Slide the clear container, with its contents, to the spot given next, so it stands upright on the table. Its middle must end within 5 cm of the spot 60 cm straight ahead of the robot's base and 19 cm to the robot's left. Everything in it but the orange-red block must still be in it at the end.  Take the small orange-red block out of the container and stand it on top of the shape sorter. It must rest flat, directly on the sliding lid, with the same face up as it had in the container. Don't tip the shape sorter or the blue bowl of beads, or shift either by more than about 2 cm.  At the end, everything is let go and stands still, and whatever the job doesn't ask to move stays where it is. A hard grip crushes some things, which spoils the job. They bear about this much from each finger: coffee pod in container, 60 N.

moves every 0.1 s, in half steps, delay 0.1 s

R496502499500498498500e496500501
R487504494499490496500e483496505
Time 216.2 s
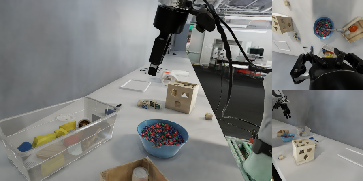C516 R517521373487594531472527408088e645447364

R470510487499478492500e462492510
R448514480498464486500e439490517
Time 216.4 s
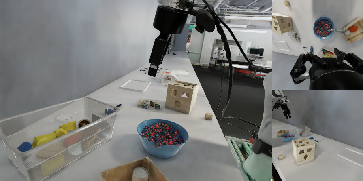C516 R517521373488594531473527407088e644447364

R425520472495452481500e410488522
R404528467493440479500e384490531
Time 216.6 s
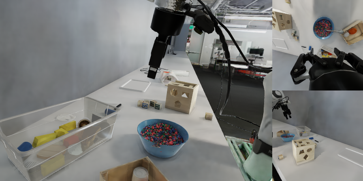C516 R515523371489595530482527406088e642446365

R386538462491432476500e365494536
R376548463490426474500e348502541
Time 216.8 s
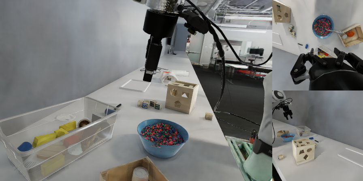C516 R510525369489596527497526404088e635445367

R370556462488422474500e339512546
R366562463486420476500e335522547
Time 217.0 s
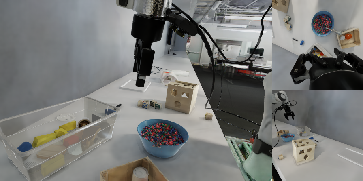C516 R503529366491597522516523404088e626445369

R366568463483418477500e335534547
R370574466483420481500e341544546
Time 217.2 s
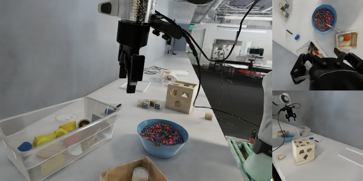C516 R495534363494598517536518408088e616446372

R377576471482424485500e351552546
R387572474482432487500e366556544
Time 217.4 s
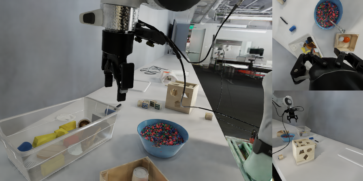C516 R488540360496599512554512416088e606449375

R398564480483438491500e380558540
R410554482485448494500e399554535
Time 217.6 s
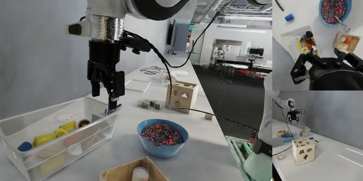C516 R481546358499600507567506426088e597452378

R425542486488458498500e421548528
R443524491492470501500e444536520
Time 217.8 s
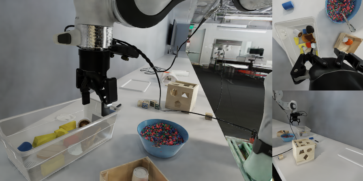C516 R476551357501600503576502435088e590456380

R460508498494480501500e466522513
R472496500498488502500
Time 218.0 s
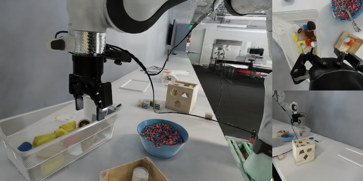C516 R473554356501600501580499440088e586458381

R479490503499492504500
R486490502500494502500
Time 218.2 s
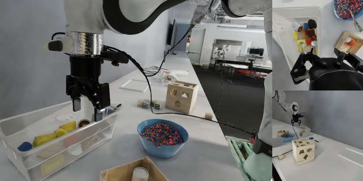C516 R472554356501600500581499441088e585459382

R488490502
R488492502
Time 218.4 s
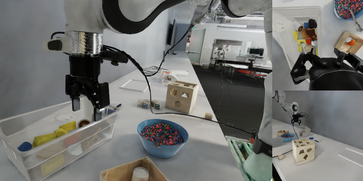C516 R472554356501600500581499442088e585459382

R490494502
R493498503
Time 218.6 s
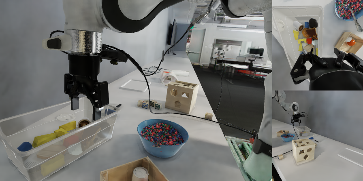C516 R471553356500600500582500443088e585459382

hold
hold
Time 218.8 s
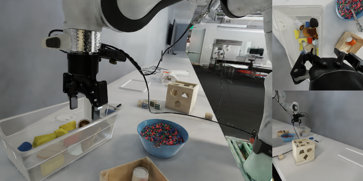C516 R470553356500600500582500443088e584459382

R504500503
R504498503
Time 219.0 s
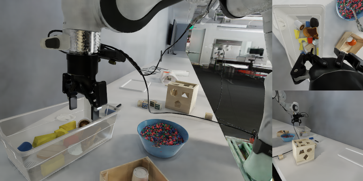C516 R470553356500600500582500443088e584460382

R506498503
R504498503
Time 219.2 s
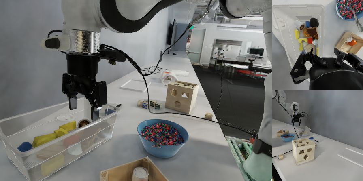C516 R470553356500600500582500443088e584460382

hold
hold
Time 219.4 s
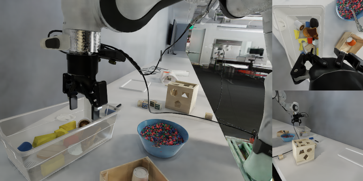C516 R470553356500600500582500443088e584460382

hold
hold
R502518502500502500466
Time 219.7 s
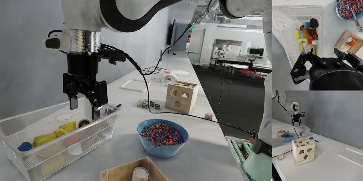C516 R470553356500600500582499443088e584460382

R501536506500502500466
R501554506500502500460
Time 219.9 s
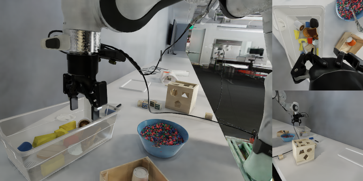C516 R470554356501600500582499443080e584460382

R501566504500502502461
R498560502499502504472
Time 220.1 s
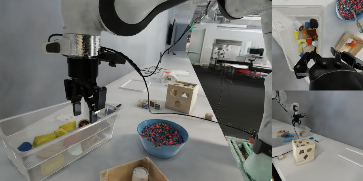C516 R470557357502600500582498443059e583460383

R496550499501502506482
R496532499501504506476
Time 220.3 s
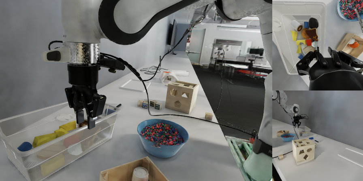C516 R471561357503600500583497444040e582461383

R496520499501504506484
R496512499501504506467
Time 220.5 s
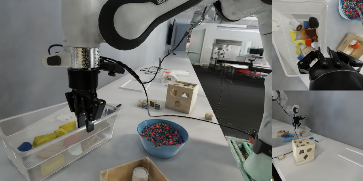C516 R471563357503600500583497444028e581462384

R494510499501506506477
R494510499501506506481
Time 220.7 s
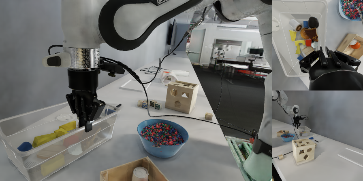C516 R471563357503600500583497444016e581462384

R494510499501506506489
R498510500501504504500
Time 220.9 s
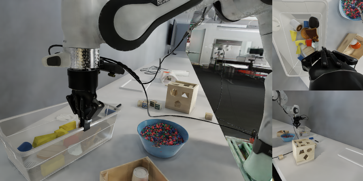C516 R470563357502600500583498444005e581462384

R500510500
R502510500
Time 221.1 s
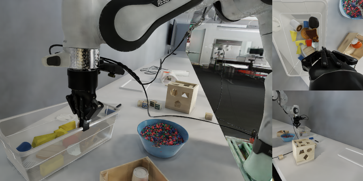C516 R470563357501600500582499443004e581462384

R502510500
R502510500
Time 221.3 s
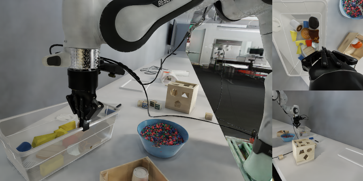C516 R470563357501600500582499443004e581462383

R502510500
R502508500
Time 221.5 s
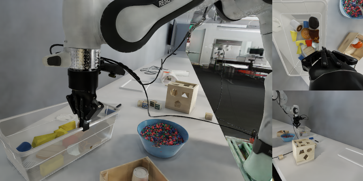C516 R470563357500600500582500443004e582461383

R518508503500496500497
R532506505500494500497
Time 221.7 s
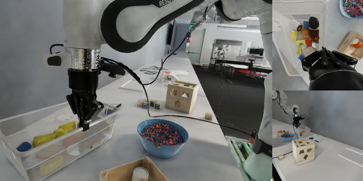C516 R470563357500600500582500443004e582461383

R561506509498486500497
R591506516498480498497
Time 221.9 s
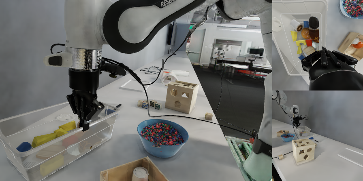C516 R470563357499600500582501443004e582461383

R599506517499478494497
R617506518497476491497
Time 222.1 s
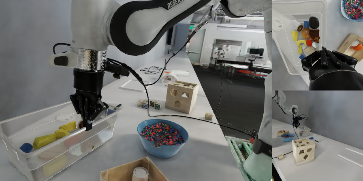C516 R473563358497600501584504447004e586458382

R627506518497476491497
R613506513497480491497
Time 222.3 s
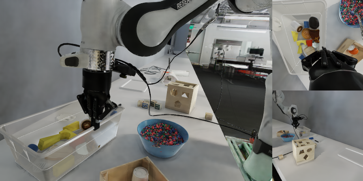C516 R478563359496600501587504451004e591455382

R601506512497484491497
R590506508497486491497
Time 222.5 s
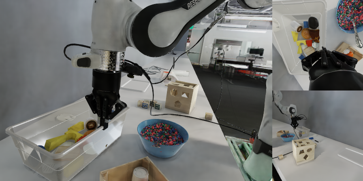C516 R484563360497600502589504455004e596453381

R572506503495488491497
R559506501495490493497
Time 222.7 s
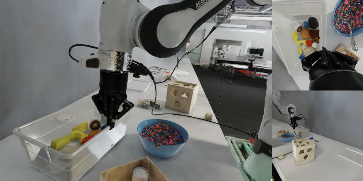C516 R488563361497600502590504457004e599451379

R547506497495492493497
R537506496495494493497
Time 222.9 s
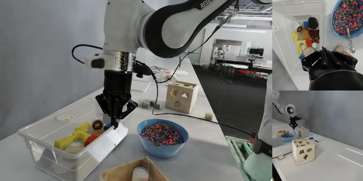C516 R491563362497600502591504459004e602450379

R533506493495496491527
R530506492493496491527
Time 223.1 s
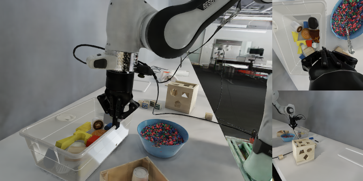C516 R492563362496600503591504460004e603450378

R528504492493496491525
R518496491493496495515
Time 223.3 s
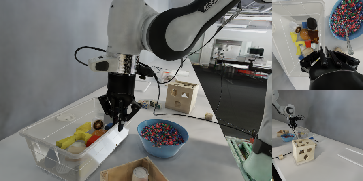C516 R493564362498600503591503460015e603450378

R509488493496498497505
R505486495
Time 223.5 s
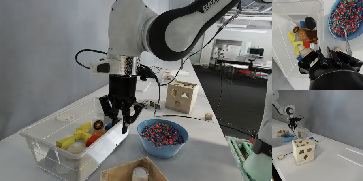C516 R495565362499600500592501460030e603450378

R505486497
R504490499
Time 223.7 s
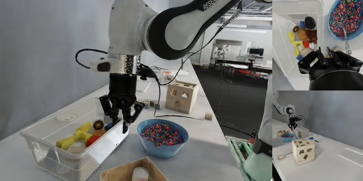C516 R495565361499600500592501461030e603449378

R502494498
hold
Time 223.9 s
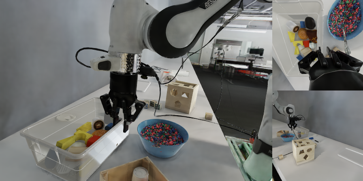C516 R495564361499600500592501461030e604449378

hold
hold
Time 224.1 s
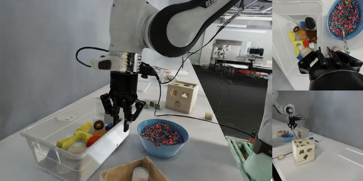C516 R496563361499600500592501461030e604449378

R498480500498500498514
R498460500498500498514
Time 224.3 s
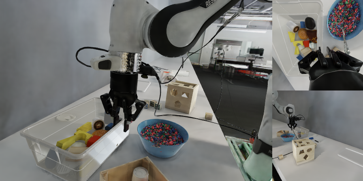C516 R496563361499600500592501461030e604449378

R491446503500516500526
R483442505500532502516
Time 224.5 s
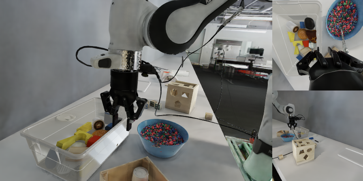C516 R496562361501600500592499461042e605449378

R476448510502546502513
R470458514500554500505
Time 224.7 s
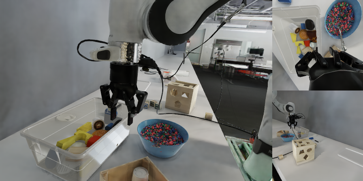C516 R495557361500600500589499455056e606448377

R461470518500558500500
R452480523500560500500
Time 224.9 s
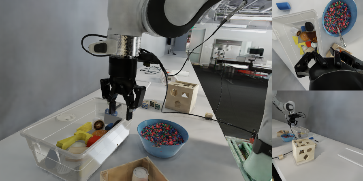C516 R494553362500600500583500444058e607448377

R446494524500560500500
R441504525500560500500
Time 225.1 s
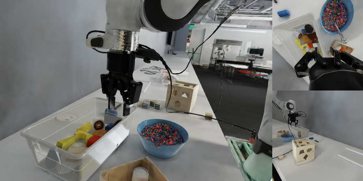C516 R492551363500600500574500433058e606448377

R439518529502560500500
R437524531502560498500
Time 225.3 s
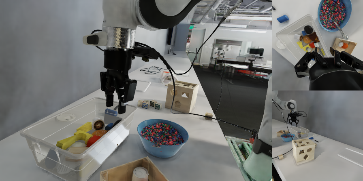C516 R490550364500600498564499423058e604449378

R439534529504560499500
R441540527504560499500
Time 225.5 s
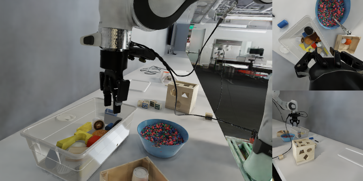C516 R487551366500600498553498415058e602450380

R446546524506560499500
R448550520506558499500
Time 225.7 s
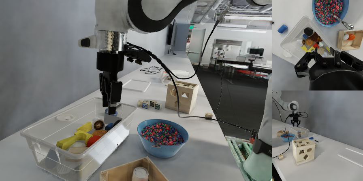C516 R485553368500600497540498408058e599451381

R451554519506558501500
R453556517506558501500
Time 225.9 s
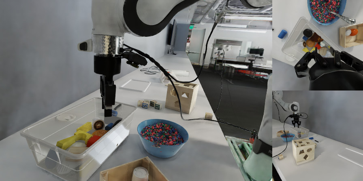C516 R483555369501600498527497404058e596453382

R455558515506558503500
R457556514507554505500
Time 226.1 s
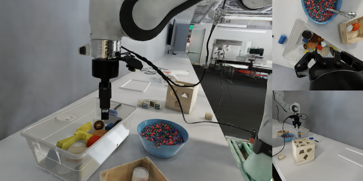C516 R482558369502600497513497401058e594454383

R460548510507544505500
R464542509507542505500
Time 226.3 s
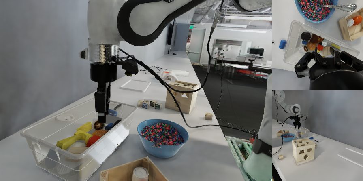C516 R481561370503600497501497400058e592455384

R466538509507540505500
R468536509507538505500
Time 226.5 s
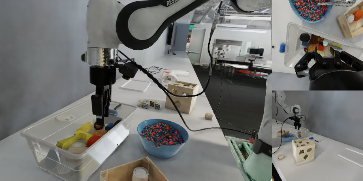C516 R480563370503600497492497400058e591455384

R470538510507538505500
R470538510507538505500
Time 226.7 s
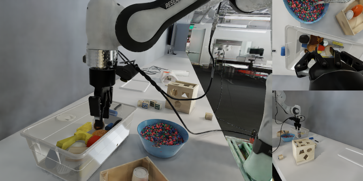C516 R480564370503600497483497402058e590456384

R472540510507540505500
R472536508507530505500
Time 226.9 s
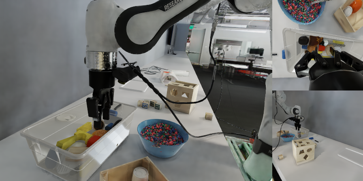C516 R480566370503600497474498403058e590456384

R474530508507520505500
R476524509507512505500
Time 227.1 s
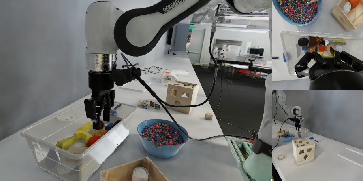C516 R479567370503600497468498405058e589457384

R476522509507508505500
R476520509507506505500
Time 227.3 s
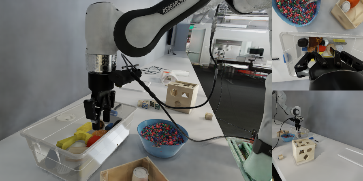C516 R479567370502600497466498406058e589457384

R481518505505504505500
R485514504
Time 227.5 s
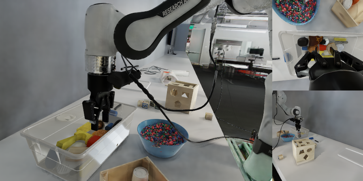C516 R478568371501600499465499407058e588457384

R490506502
R495500503
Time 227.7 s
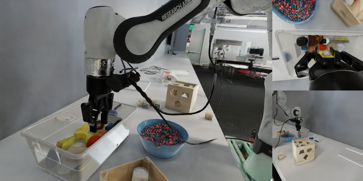C516 R477570371500600499464500407058e587458384

R498496502
R500496500
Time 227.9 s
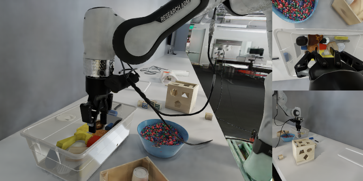C516 R476570371500600500464500407058e587458384

hold
R504498499
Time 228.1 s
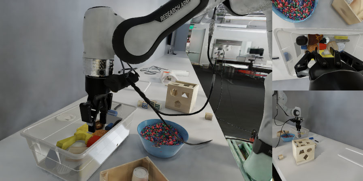C516 R476570371500600500464499407058e587458384

R504500499
R504500499
R504500499
R504500501
R504500501
R494526499500498498492
R486552498500498498492
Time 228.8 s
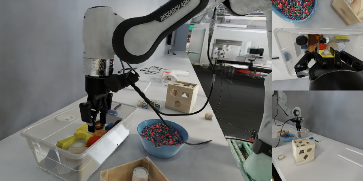C516 R476570371500600500464499407058e587458384

R484566498500500498494
R482572497
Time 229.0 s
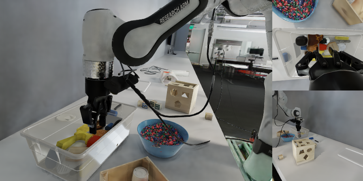C516 R476573371501600500464500407050e585459384

R484560500
R484544502
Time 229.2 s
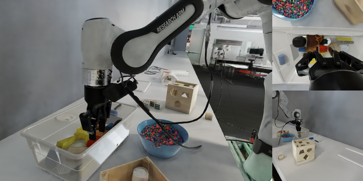C516 R476578371501600500464500407050e583461385

R486526502
R486514502
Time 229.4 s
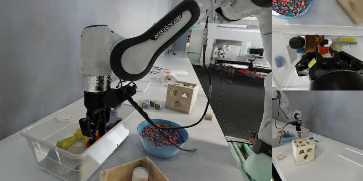C516 R476582371502600500464500407050e581462385

R488508500
R490506500
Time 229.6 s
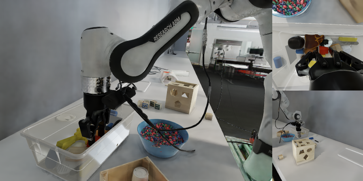C516 R475582371502600500464500407050e580463386

R490506500
R490506500
R490504502501500504460
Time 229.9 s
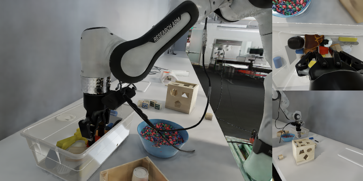C516 R475582371502600500464500407050e580463386

R490504502501500504460
R492504501500500502460
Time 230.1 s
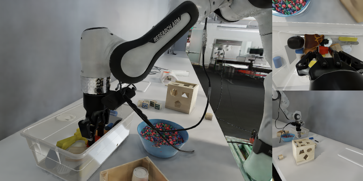C516 R475583371501600500464500407043e580463386

R496504501500502500462
R498504500500502500462
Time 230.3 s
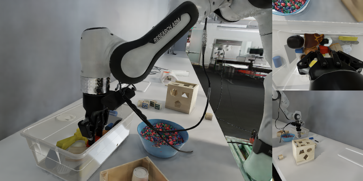C516 R474583371500600500464500407038e580463385

R498504500500500500462
R498504500
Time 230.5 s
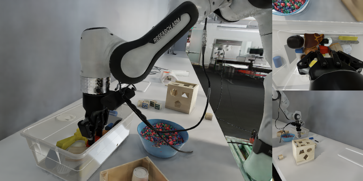C516 R474583371500600500464500407038e580463385

R498504500
R498504500
R500504500
R500488500
R500474500
R500452500
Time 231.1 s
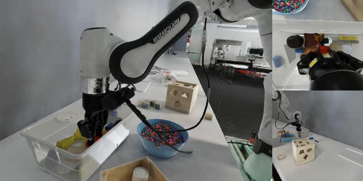C516 R474583371500600500464500407038e580463385

R502430500
R508396499
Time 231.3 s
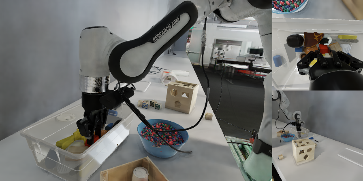C516 R473581371499600500464500407038e580463385

R514366500
R526346504
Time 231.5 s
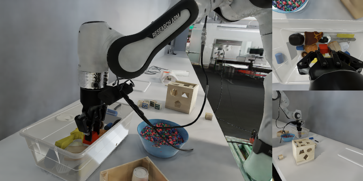C516 R471577372498600501464500407038e581462385

R538338506
R552344516495498495490
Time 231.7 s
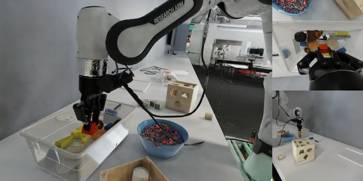C516 R471567373498600502463501407038e584460384

R563352526495496495490
R560392519493496493490
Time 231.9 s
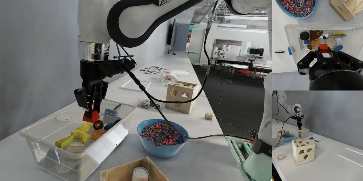C516 R471559374497600503462502407038e587457383

R551432508493496493490
R541464494493494493490
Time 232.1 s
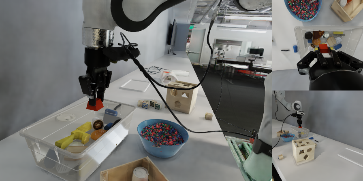C516 R474549377497600503462502408038e592454383

R534482487493494493490
R533488485493494493490
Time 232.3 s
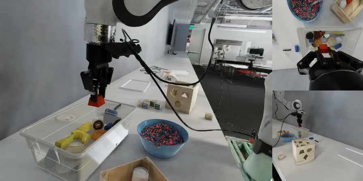C516 R475548378497600503462502408038e594454382

R533488485493494493490
R528486488495496495490
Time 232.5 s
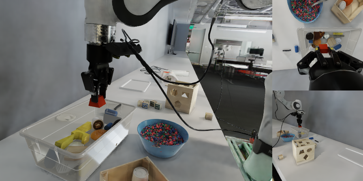C516 R476548377499600502463501407038e594454382

R521486495
R514488500
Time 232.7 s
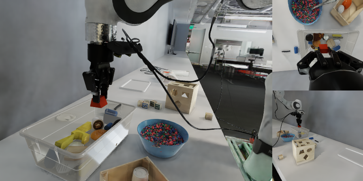C516 R477547376500600500464500407038e594453382

R510494502
R504500501
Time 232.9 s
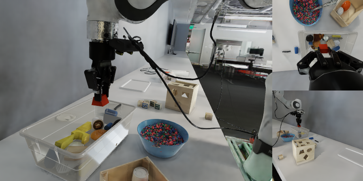C516 R478546376500600500464500407038e595453382

hold
R498504500
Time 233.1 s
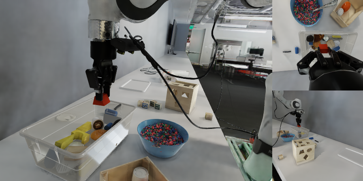C516 R479545376501600500464500407038e596453382

R496502501
R494502501
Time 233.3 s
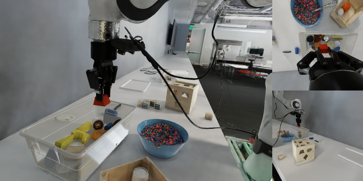C516 R479546376501600500464500407038e596452382

R494500501
R494500501
R494500499
R494500499
R494500499
R500500536502504502490e505498505
R526500634504512501490e524490514
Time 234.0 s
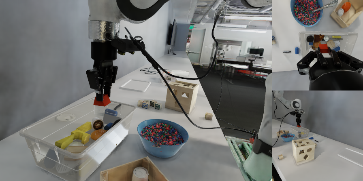C516 R479546376501600500464500407038e596452382

R578498767508524499490e553480524
R576498740508520499490e552480520
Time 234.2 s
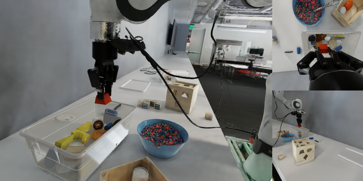C516 R480546385501600501461501408038e597452383

R648494814509530497490e582472521
R619494702506520499490e566478506
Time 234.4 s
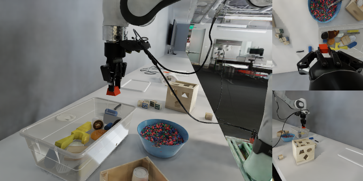C516 R487546409503600503454504411038e601451386

R699490761504530499490e593472500
R653492675504522501490e574478491
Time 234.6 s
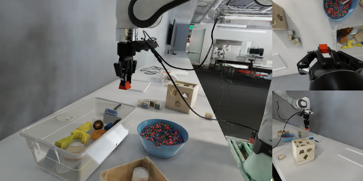C516 R497545429504600504448506415038e605450388

R739490725501532504490e601474485
R679494649501522504490e578480482
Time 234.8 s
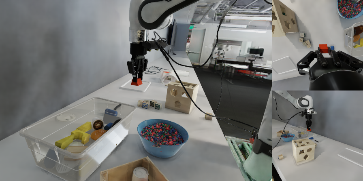C516 R511545446506600504442507419038e610448389

R755496669497530508490e599480473
R686498606497522508490e577486475
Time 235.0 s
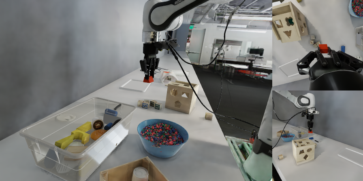C516 R527544461506600504435507424038e616447388

R732500607495526509490e588488467
R731504580496526512490e585490460
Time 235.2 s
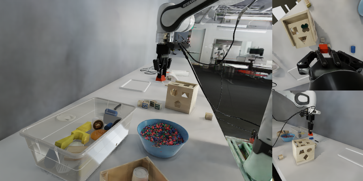C516 R544544473505600502430505429038e621446387

R696506556496522512490e573494461
R624506525498512510490e552496467
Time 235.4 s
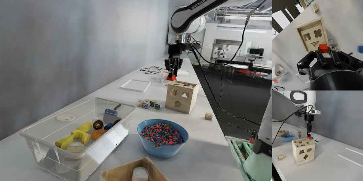C516 R562544480504600500425503434038e626445386

R549504499501504508490
R500502488
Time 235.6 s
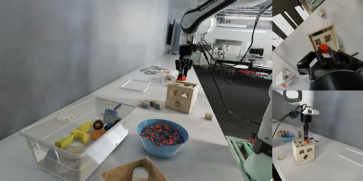C516 R573544483502600499422501438038e630445384

R487504490
R489502494
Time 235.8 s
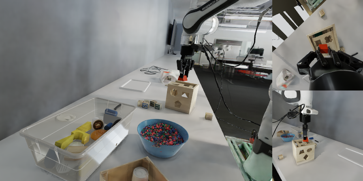C516 R574544482501600499422500438038e631445383

R490502497
R494500497
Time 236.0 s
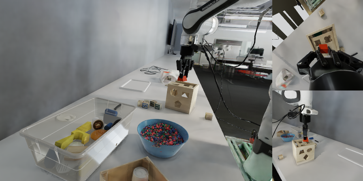C516 R573545482501600499422500438038e631445383

R496500497
hold
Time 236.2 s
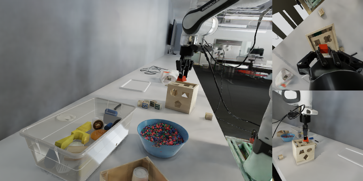C516 R573545482500600500422500437038e632445382

hold
hold
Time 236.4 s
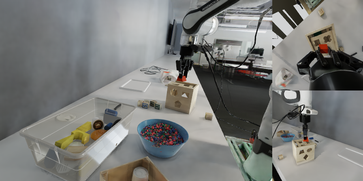C516 R572545481500600500422500437038e632445382

hold
hold
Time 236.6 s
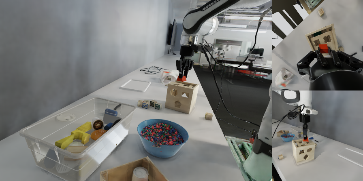C516 R573545481500600500422500437038e632445382

hold
R497520491
R495538483
R495542483
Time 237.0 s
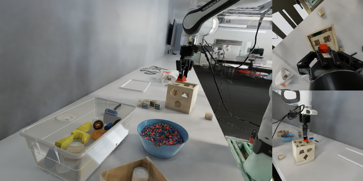C516 R572546481499600500422500437038e632445382

R496540487
R499528496
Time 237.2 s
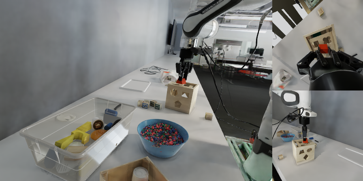C516 R572548480499600500423499437038e632445382

R498518502
R497512504
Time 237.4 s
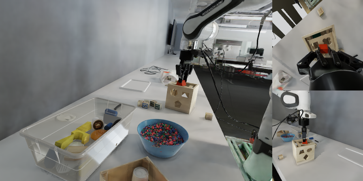C516 R572551479499600500423499436038e632445382

R497510506
R497508506500502498522
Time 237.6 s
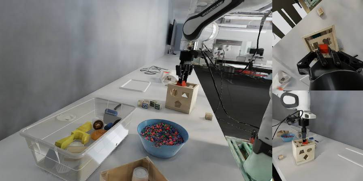C516 R572551479499600500423499436038e632445382

R497506506500502498522
R497506506500502498522
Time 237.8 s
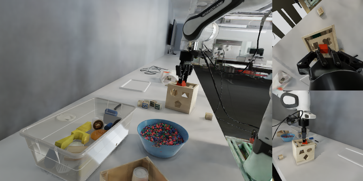C516 R572552479499600500423499436038e632445382

R497506506498502498515
R497506504498502498505
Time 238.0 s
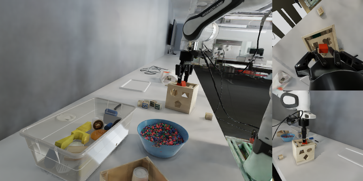C516 R572552479499600500423499436058e632445382

R497504504
R497502506
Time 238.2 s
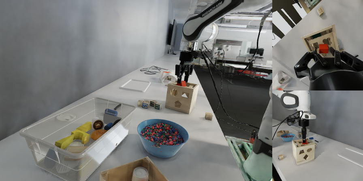C516 R572552479499600500423499437060e632445382

R497498506
R497496506
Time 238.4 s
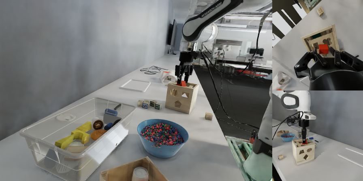C516 R572553479500600500422499437060e631445383

R497496504
hold
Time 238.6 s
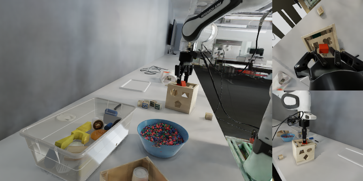C516 R572553479500600500422500437060e631445383

hold
R500462498500500500528
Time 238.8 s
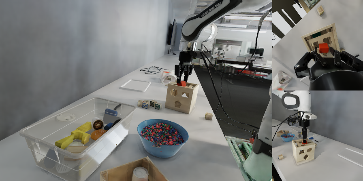C516 R572552480500600500422500437060e631445383

R503428496500500500528
R503386494498500498525
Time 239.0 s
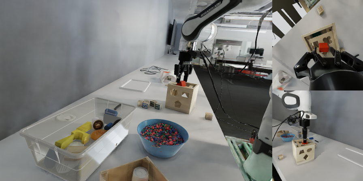C516 R571551480499600500422500437068e631445383

R507356491498500498515
R510384487498500498506
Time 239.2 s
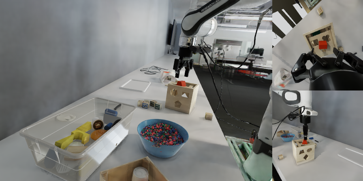C516 R570544481499600500422500437085e632445382

R512426488
R514470486
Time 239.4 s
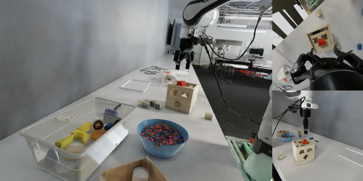C516 R570536481499600501422500437088e633445380

R514496488
R514502488
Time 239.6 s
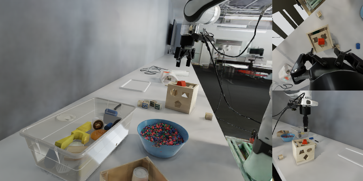C516 R570532481498600501422499437088e634445379

R514502490
R513500492
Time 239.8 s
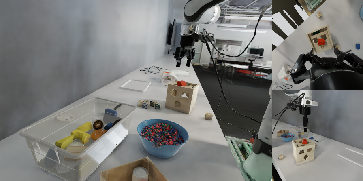C516 R570532480499600500422499437088e634445379

R511500496
R509498497
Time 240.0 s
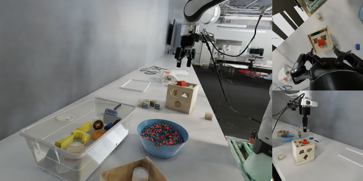C516 R571532479500600499422499437088e634445379

R508498499
R506498501
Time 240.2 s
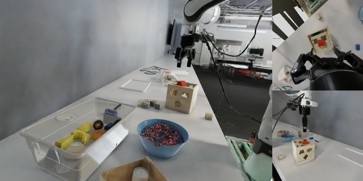C516 R571532479500600499422499437088e634445379

R506498501
R504498499
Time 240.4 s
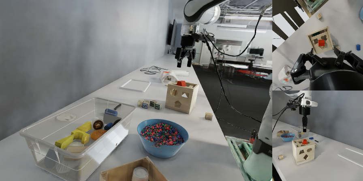C516 R571532479500600499422500437088e634445379

hold
hold
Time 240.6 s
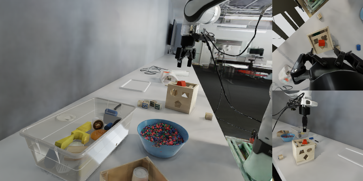C516 R572532480501600500422500437088e634445379

hold
hold
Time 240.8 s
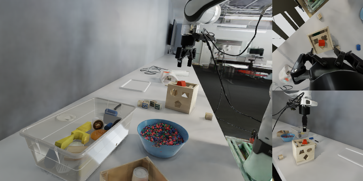C516 R572532479501600500422500437088e634445379

hold
hold
hold
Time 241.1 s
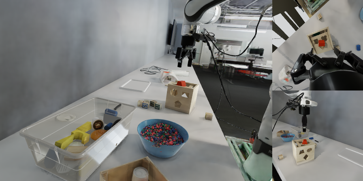C516 R572532479501600499422500437088e634445379

hold
hold
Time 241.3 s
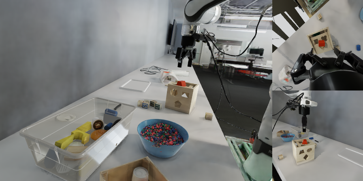C516 R572532479501600499422500437088e634445379

hold
hold
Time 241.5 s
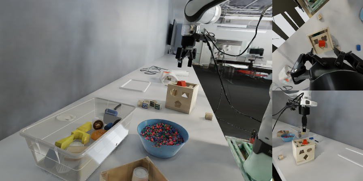C516 R572532479501600499422500437088e634445379

hold
hold
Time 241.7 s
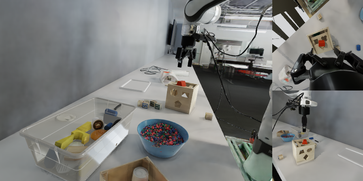C516 R572532479501600499422500437088e634445379

hold
hold
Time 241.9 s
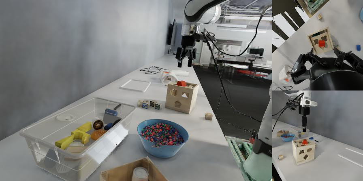C516 R572532479501600499422500437088e634445379

hold
hold
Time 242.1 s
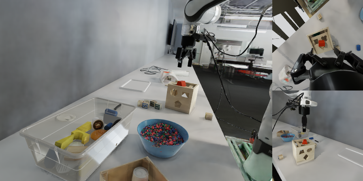C516 R572532479501600499422500437088e634445379

done
